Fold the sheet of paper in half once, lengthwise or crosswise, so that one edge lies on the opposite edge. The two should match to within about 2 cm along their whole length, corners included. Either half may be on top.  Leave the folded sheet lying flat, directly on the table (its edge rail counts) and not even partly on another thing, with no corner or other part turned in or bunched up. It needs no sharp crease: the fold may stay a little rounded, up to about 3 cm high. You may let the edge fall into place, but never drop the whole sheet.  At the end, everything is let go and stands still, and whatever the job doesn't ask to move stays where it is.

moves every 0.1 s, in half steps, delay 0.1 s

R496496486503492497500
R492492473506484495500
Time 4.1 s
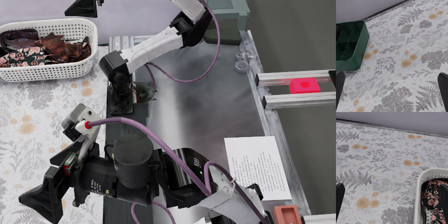C549 R434651479404495474474496596093 L446648345404502527527525593093

R488484444513468490500
R484474420518454487500
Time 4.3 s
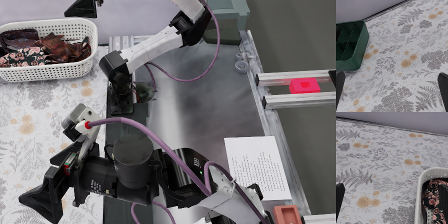C549 R433651477404497471471496596093 L446648345404502527527525593093

R490466386525436487500
R497466366529426487500
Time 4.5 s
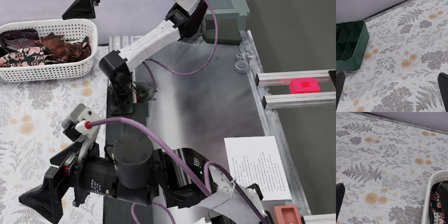C549 R432650471408503460460493591093 L446648345404502527527525593093

R513470349532420488500
R531472339533414490500
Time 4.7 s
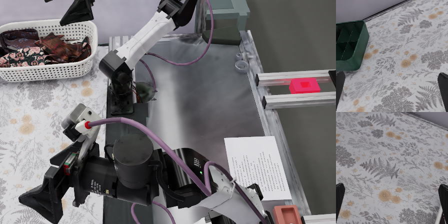C549 R430648461417511445444489582093 L446648345404502527527525593093

R558478331533410492500
R560484350533424496500
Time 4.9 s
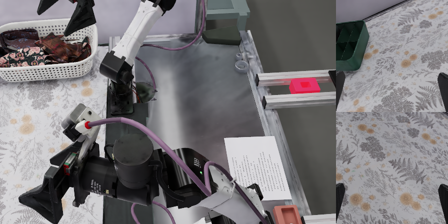C549 R434646446437521425423486562093 L446648345404502527527525593093

R577492358532428499500
R596496358529424500500
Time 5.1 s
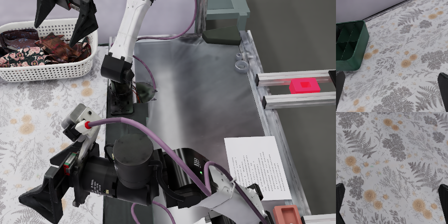C549 R437646434452530418412483545093 L446648345404502527527525593093

R620502367527422501500
R631504377525424502500
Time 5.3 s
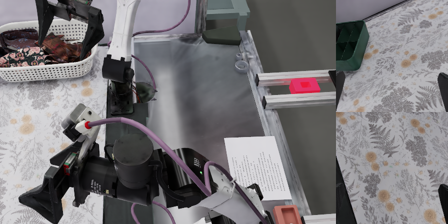C549 R444647421470539413405481525093 L446648345404502527527525593093

R644510396523426503500
R653514407521428504500
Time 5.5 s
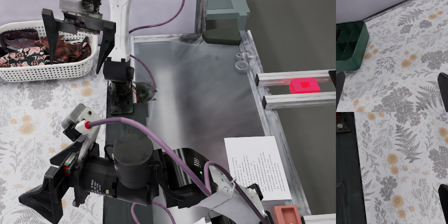C549 R454650410487547413402481504093 L446648345404502527527525593093

R661520428519430503500
R666518441517432503500
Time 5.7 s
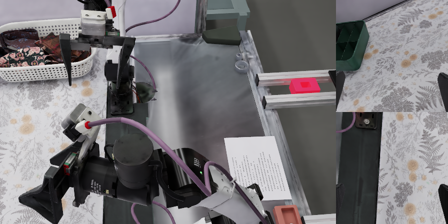C549 R466654401503555416403481484093 L446648345404502527527525593093

R671524456515432504500
R673528466517434503500
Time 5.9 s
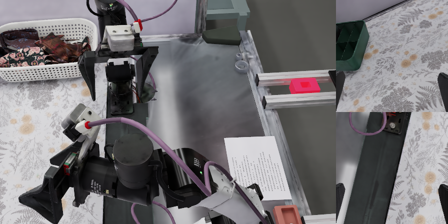C549 R479657396517559421407482467093 L446648345404502527527525593093

R676536482517436503500
R675536494515438504500
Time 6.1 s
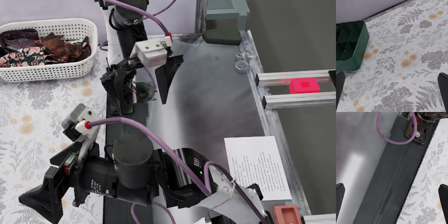C549 R493661392529564429415484451093 L446648345404502527527525593093

R676540511515438504500
R675540523515440504500
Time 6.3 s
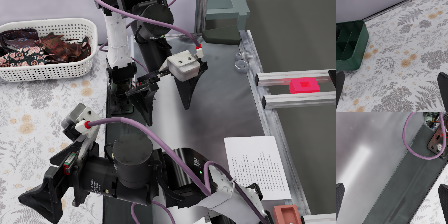C549 R507666391538569438423486437093 L446648345404502527527525593093

R669544536513442505500
R666548548513442505500
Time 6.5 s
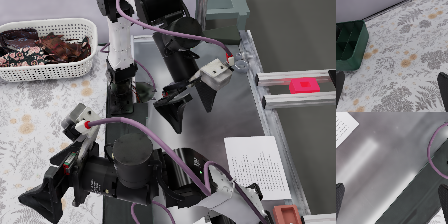C549 R521671392545572448434488426093 L446648345404502527527525593093

R660552564513442505500
R657550572515444504500
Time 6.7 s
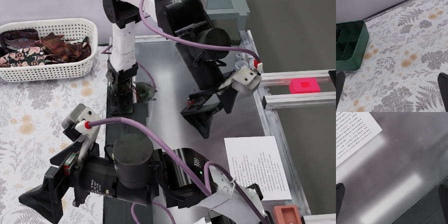C549 R534676395550576458445490417093 L446648345404502527527525593093

R644548578512448503500
R634548583512450503500
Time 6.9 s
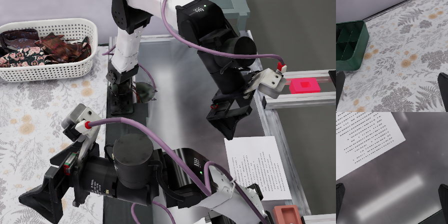C549 R546682400554579469457493410093 L446648345404502527527525593093

R608540579511456504500
R589530572509462500500
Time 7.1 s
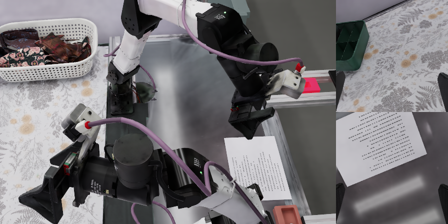C549 R557687406555581479468496405093 L446648345404502527527525593093

R565516556506472499500
R547508547504478498500
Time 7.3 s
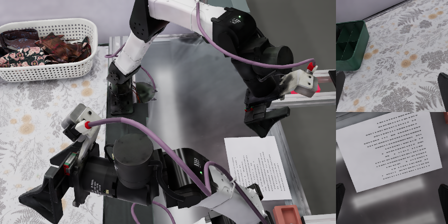C549 R563691411555582485477498403093 L446648345404502527527525593093

R530494528501484497500
R519488518500488496500
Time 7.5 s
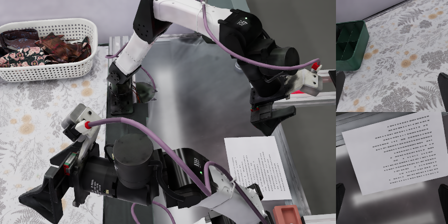C549 R566693414555583489481500402093 L446648345404502527527525593093

R509486511500492496500
R507486510500494496500
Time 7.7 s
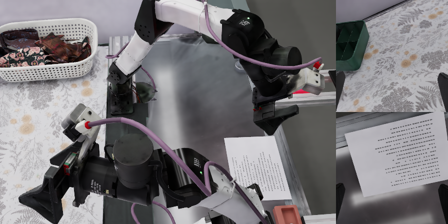C549 R567693415555583490482500402093 L446648345404502527527525593093

R507486510500494496500
R506486508500494496500
R506486508499494498500
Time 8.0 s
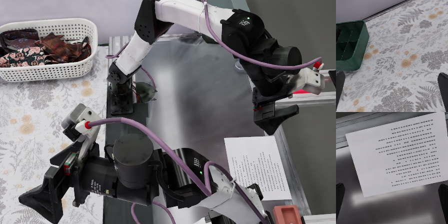C549 R568693415556583490482500402093 L446648345404502527527525593093

R505486506
R502492505
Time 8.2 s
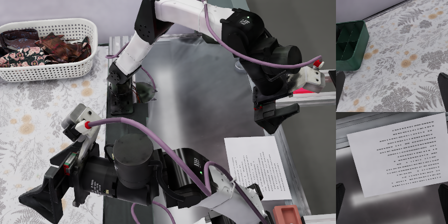C549 R568692415557582490484500401093 L446648345404502527527525593093

R501504506
R497510503
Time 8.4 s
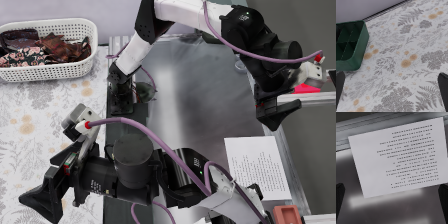C549 R568690415558581490485499401093 L446648345404502527527525593093

R498510501
R498510501
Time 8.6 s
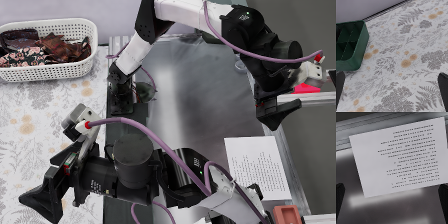C549 R568690416557581491485499401093 L446648345404502527527525593093

R500508500
R500506500
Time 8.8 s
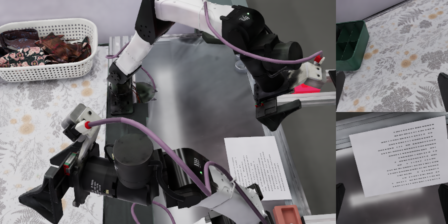C549 R568691416557582491485500401093 L446648345404502527527525593093

hold
hold
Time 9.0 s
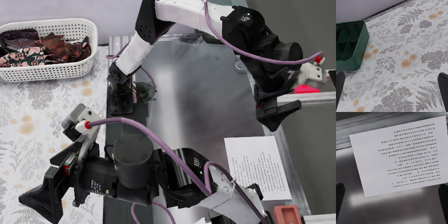C549 R568691416557582491485500401093 L446648345404502527527525593093

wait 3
R494520511501500502495
R491536524501498506495
R488560542500494509487
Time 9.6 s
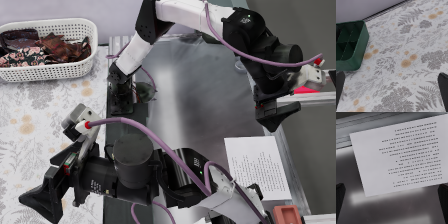C549 R568695417554584493485501401090 L446648345404502527527525593093

R490550551494492505490
R492548552488490503482
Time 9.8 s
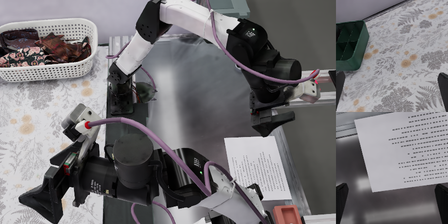C549 R565708424546589500488506401079 L446648345404502527527525593093

R496546546484488503488
R501556532484488503479
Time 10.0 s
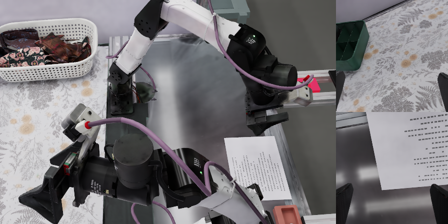C549 R563713428542591502491507401072 L446648345404502527527525593093

R501570526485486507486
R504570514485486507480
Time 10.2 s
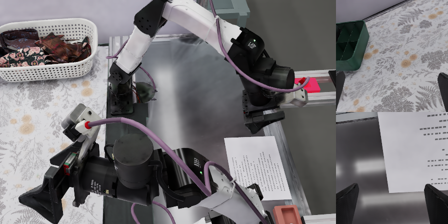C549 R562721433538592503495506400060 L446648345404502527527525593093

R506570504486488508489
R510564493488490508486
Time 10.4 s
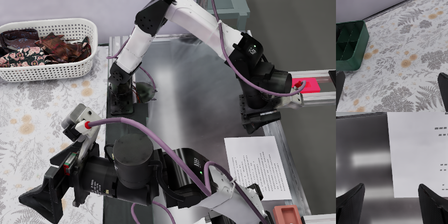C549 R561726436535594504498505400049 L446648345404502527527525593093

R508566490491490509493
R503552488493492508493
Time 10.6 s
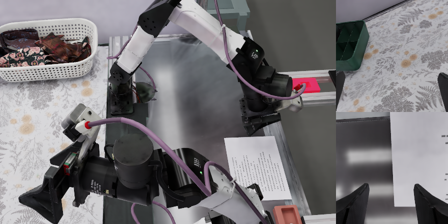C549 R562732437533594504501503400041 L446648345404502527527525593093

R505534487491494504500
R505514487492496501500
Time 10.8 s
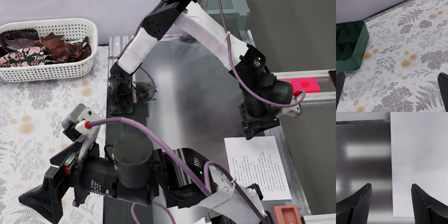C549 R562737437530595504503503400038 L446648345404502527527525593093

R506504489493498499500
R504500489493500499500
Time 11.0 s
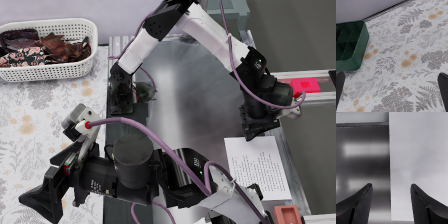C549 R562738437529596504504503400037 L446648345404502527527525593093

R504500489
R502500490
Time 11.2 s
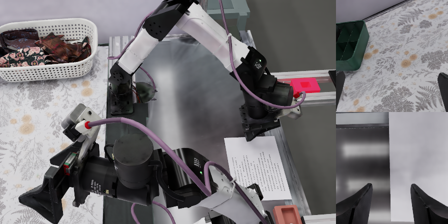C549 R562738437529595503504502400037 L446648345404502527527525593093

R502500490
R501500493
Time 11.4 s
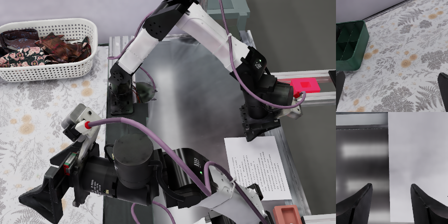C549 R562738436530595503504502400037 L446648345404502527527525593093

R499500494
hold
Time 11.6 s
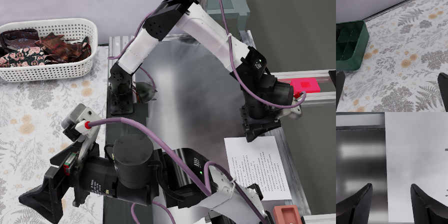C549 R563738436530595502504500400037 L446648345404502527527525593093

hold
hold
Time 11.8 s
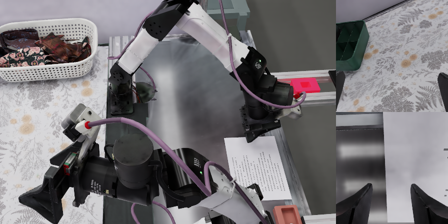C549 R562738436530596501504500400037 L446648345404502527527525593093

hold
R500504500
R500510500
R500514500
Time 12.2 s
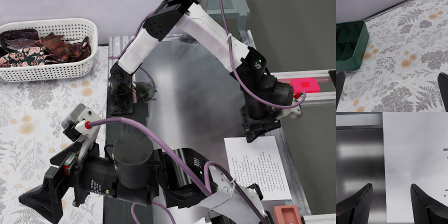C549 R562738435530596501504500400037 L446648345404502527527525593093

R500516500
R502520499
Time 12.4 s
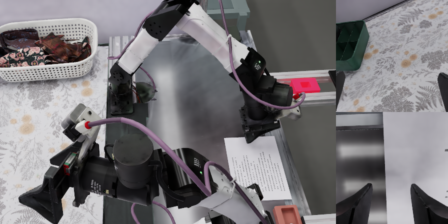C549 R562739436530595501504500400037 L446648345404502527527525593093

R502520499
R502520499
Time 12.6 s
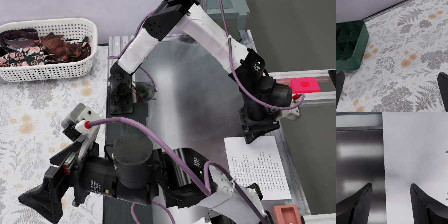C549 R562740436530595501504500400037 L446648345404502527527525593093

R500500500
hold
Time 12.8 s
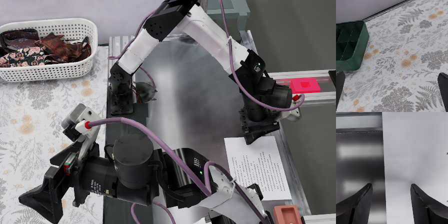C549 R562740436530595501504500400037 L446648345404502527527525593093

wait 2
R500500500500500500463
R500500500500500500463
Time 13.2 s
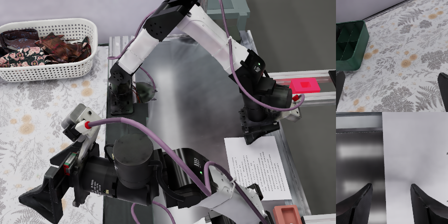C549 R562740435530595500504499400030 L446648345404502527527525593093

R499500503503500501477
R497502503503500501492
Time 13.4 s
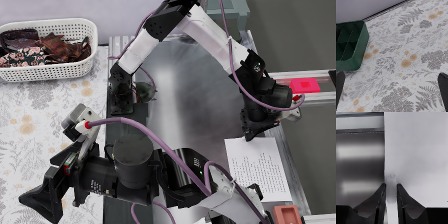C549 R563740435530595499504498400009 L446648345404502527527525593093

R497502503503500501492
R497500503503500501492
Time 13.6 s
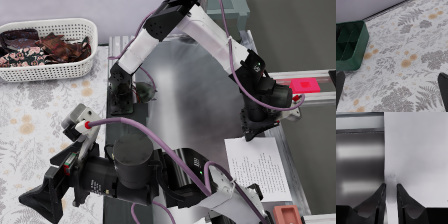C549 R562740435530595500504499400009 L446648345404502527527525593093

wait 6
R500486500
R501470497
R503446488498500501492
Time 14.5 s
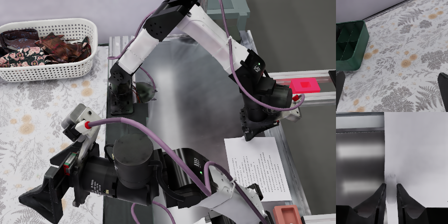C549 R562740435529596501504499400009 L446648345404502527527525593093

R507424477493498499492
R509414461488498497492
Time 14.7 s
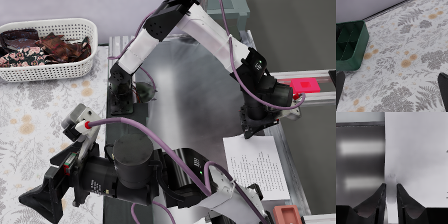C549 R562737436528596502504501400009 L446648345404502527527525593093

R508412448485500496492
R504416435485500496492
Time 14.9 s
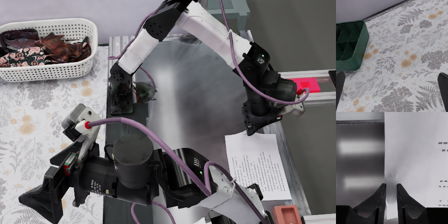C549 R563732434528596501505500400009 L446648345404502527527525593093

R501418425483500497492
R501432419484500498492
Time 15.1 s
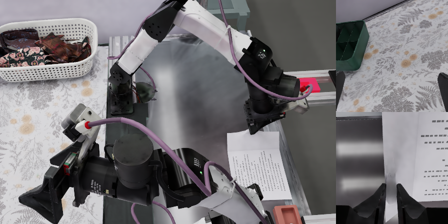C549 R564725429530595499504497400009 L446648345404502527527525593093

R499448415485500500492
R498464413486500502492
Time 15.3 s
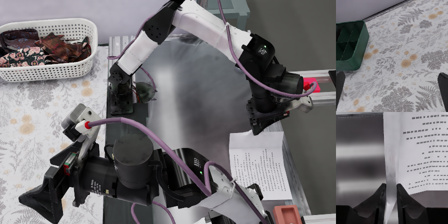C549 R564721425531595497504496400009 L446648345404502527527525593093

R498470409486498502492
R499478404486498502492
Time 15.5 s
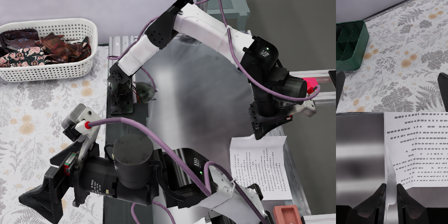C549 R564720419531595496504494400009 L446648345404502527527525593093

R499484404486498502492
R497496405487500501492
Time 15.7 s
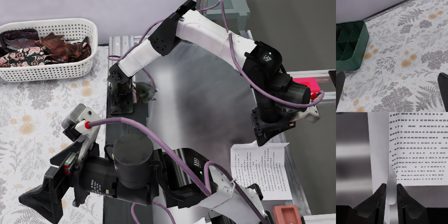C549 R565719413531595495504493400009 L446648345404502527527525593093

R496506408487500501492
R497518411489498500492
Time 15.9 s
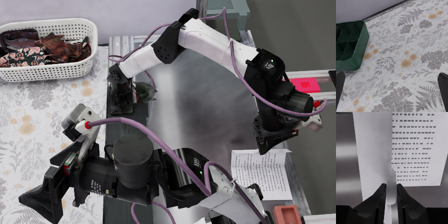C549 R565720407530595493504492400009 L446648345404502527527525593093

R496524414490498502492
R498534422492498501492
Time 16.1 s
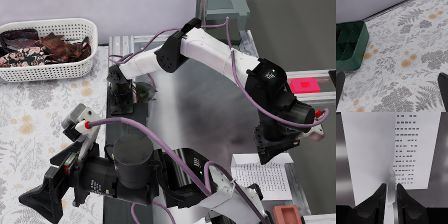C549 R565722400530595492504491401009 L446648345404502527527525593093

R499540428492498501492
R497548440494498501492
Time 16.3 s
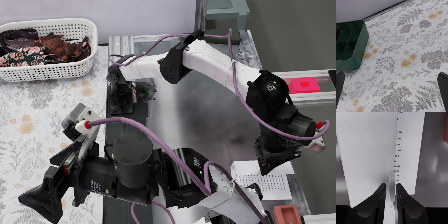C549 R565726395529595492504490401009 L446648345404502527527525593093

R500550445493498499492
R500540456492498497492
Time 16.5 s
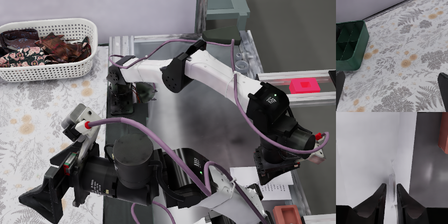C549 R564732392528596492505491401009 L446648345404502527527525593093

R507532462490500493492
R512514468490500493492
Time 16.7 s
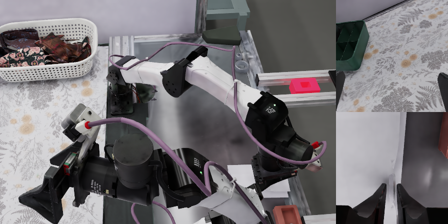C549 R563736390527596493505491400009 L446648345404502527527525593093

R513500475490500493492
R514486476490500492492
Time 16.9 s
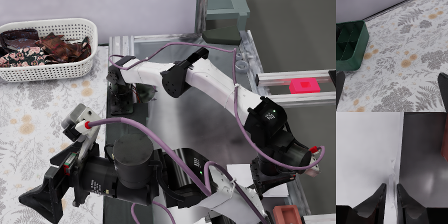C549 R563739389526596493505492400009 L446648345404502527527525593093

R514484476490500492492
R514484476490500492492
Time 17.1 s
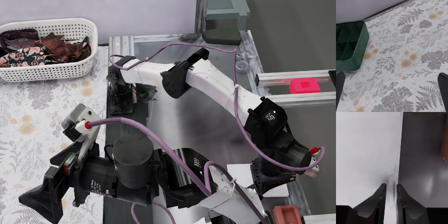C549 R563739389526596493505491400009 L446648345404502527527525593093

R512484477490500493492
R511484480490500493492
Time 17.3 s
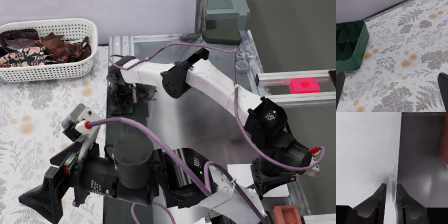C549 R564739389527596493505491401009 L446648345404502527527525593093

R508484483493500494492
R506486484493500494492
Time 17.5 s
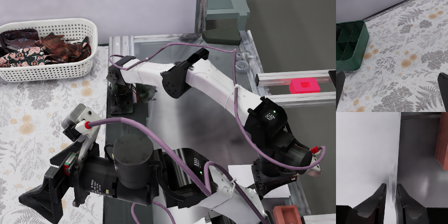C549 R564739388528596492505490401009 L446648345404502527527525593093

R502488490
R501488493
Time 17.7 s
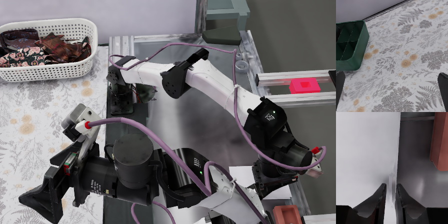C549 R565738387529595490505488401009 L446648345404502527527525593093

R499490498
R497492503
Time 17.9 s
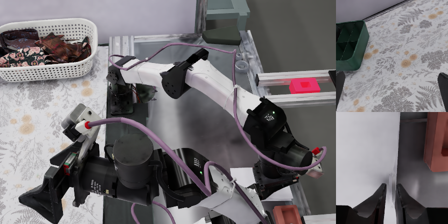C549 R565738386530595489505487401009 L446648345404502527527525593093

R497492503
R497492503
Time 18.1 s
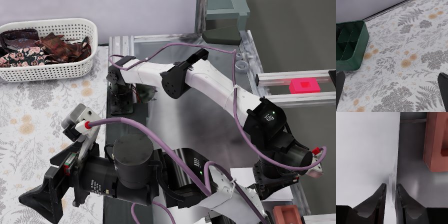C549 R565738386530595489505487401009 L446648345404502527527525593093

R497490503
R497490503
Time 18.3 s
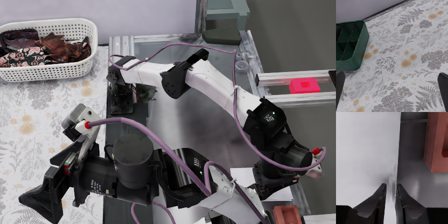C549 R565739386530595489505487401009 L446648345404502527527525593093

R497490503
R497490503
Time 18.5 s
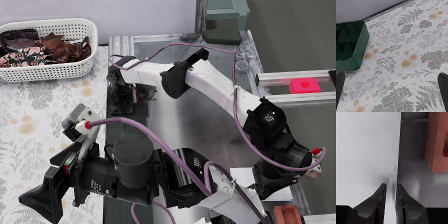C549 R565738386530595490505487401009 L446648345404502527527525593093

R499492503
R498496501
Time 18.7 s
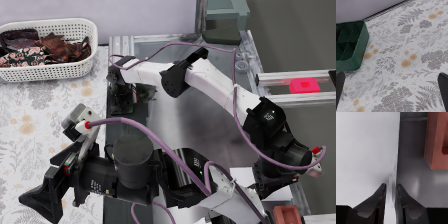C549 R565737386530595489505487401009 L446648345404502527527525593093

hold
hold
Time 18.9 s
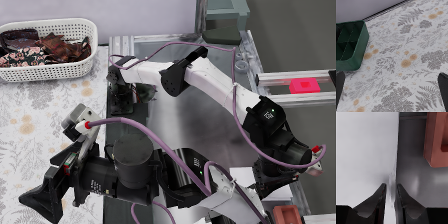C549 R565737386530595489505487401009 L446648345404502527527525593093

hold
R500502500501500502514
R500502500501500502512
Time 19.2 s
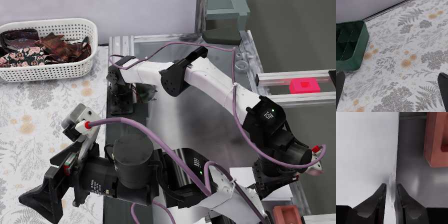C549 R565737386530595489505487401009 L446648345404502527527525593093

R500502500501500502511
R501510502
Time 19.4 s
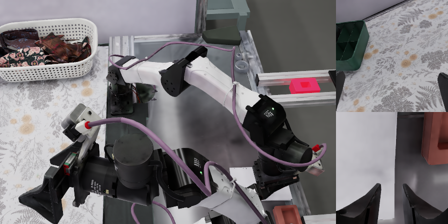C549 R565735386531594488505486401020 L446648345404502527527525593093

R497518503
R497520503
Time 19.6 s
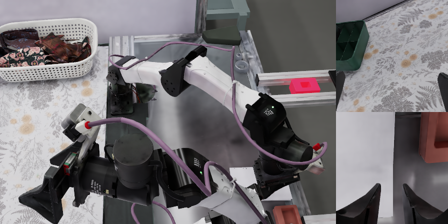C549 R565734386531594488505486401020 L446648345404502527527525593093

R500508504504504500500
R500496509507506497500
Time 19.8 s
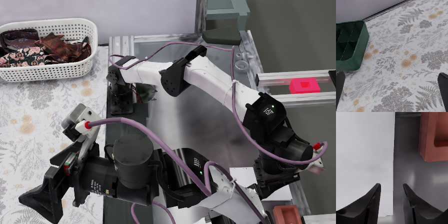C549 R565734386531594488505486401020 L446648345404502527527525593093

R503468516509512491500
R506442524512518484500
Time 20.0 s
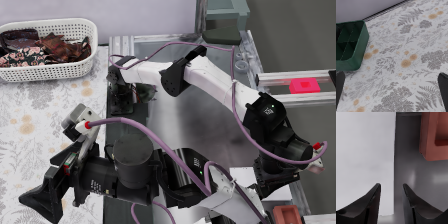C549 R565734386531595488505486401020 L446648345404502527527525593093

R516406541515524476540
R525370557517528468540
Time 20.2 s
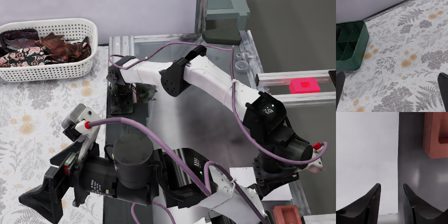C549 R565734387531595490501489401026 L446648345404502527527525593093

R529350566516526467540
R532350571513524466534
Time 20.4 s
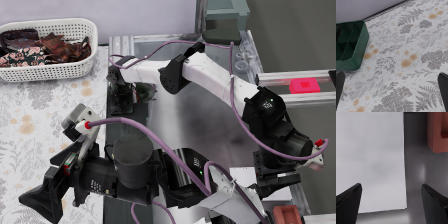C549 R565728390534593491494492400060 L446648345404502527527525593093

R531378569513520470530
R529410566514516476516
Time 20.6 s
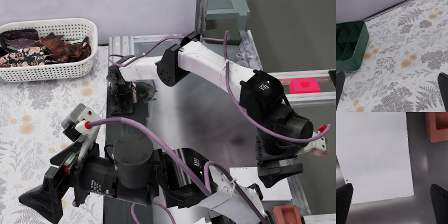C549 R567718393540591490488494401083 L446648345404502527527525593093

R523444547511510484500
R516470530508506490500
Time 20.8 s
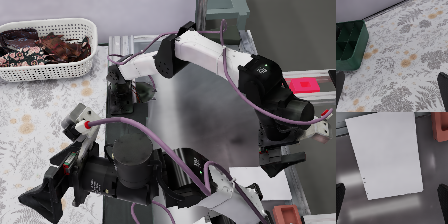C549 R569711397544589490485496401092 L446648345404502527527525593093

R509482520507504492500
R507480516506504493500
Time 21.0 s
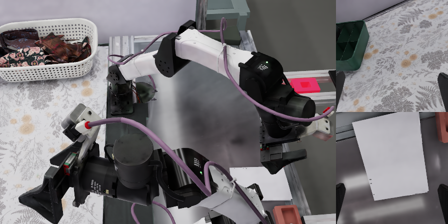C549 R569711398545589490484498401092 L446648345404502527527525593093

R507482516506502493500
R507480515505502491500
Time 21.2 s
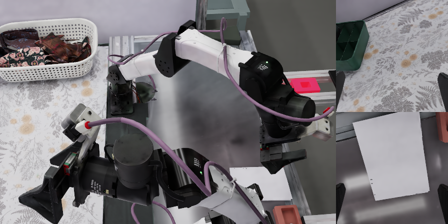C549 R569711398545589491483498401092 L446648345404502527527525593093

R508480512503500492500
R507482510501500493500
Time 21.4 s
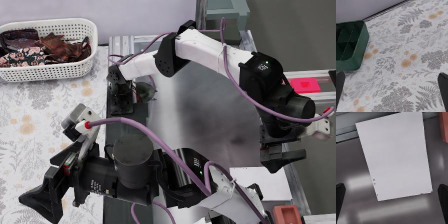C549 R569711399545589492482500402092 L446648345404502527527525593093

R508480503497500493500
R507484501
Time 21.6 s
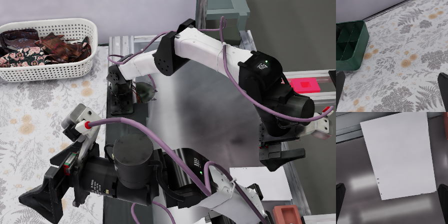C549 R569710400546589493482501402092 L446648345404502527527525593093

R505492498
R506500495
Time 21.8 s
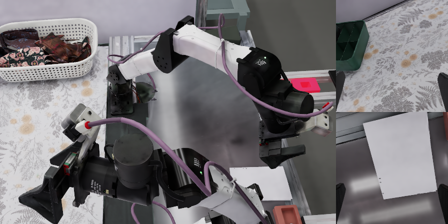C549 R570708401547588492482501402092 L446648345404502527527525593093

R502506495
R500510496
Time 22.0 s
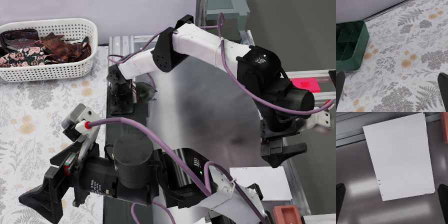C549 R570707400548587491482500402092 L446648345404502527527525593093

R499510498
R497510499
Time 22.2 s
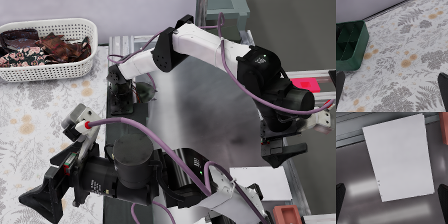C549 R570707400549587491482500402092 L446648345404502527527525593093

R497508499
R497510499
R499506498
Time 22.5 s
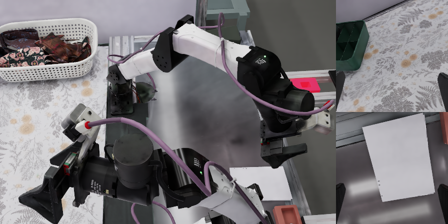C549 R570708400548587491482500402092 L446648345404502527527525593093

R499506498
R499506498
R499506498
R499504498
R499506498
R499504498
R499504498
R499504498
R499504498
R499504498
R499504498
R499504498
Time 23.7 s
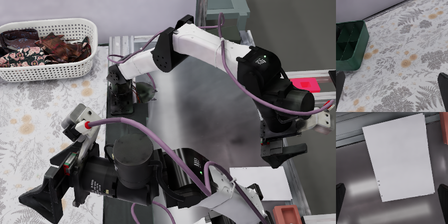C549 R570708400548587491482500402092 L446648345404502527527525593093

R497504499
R496504502
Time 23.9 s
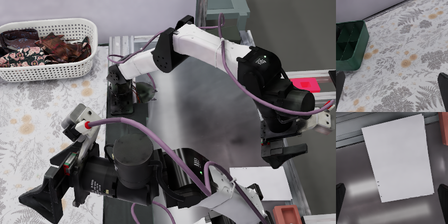C549 R571708400548587491482500402092 L446648345404502527527525593093

R496502502
hold
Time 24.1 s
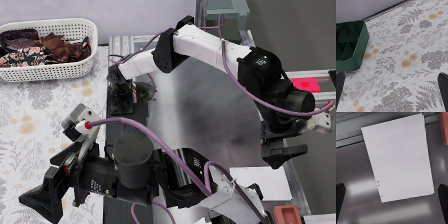C549 R570708400548587491482500402092 L446648345404502527527525593093

done
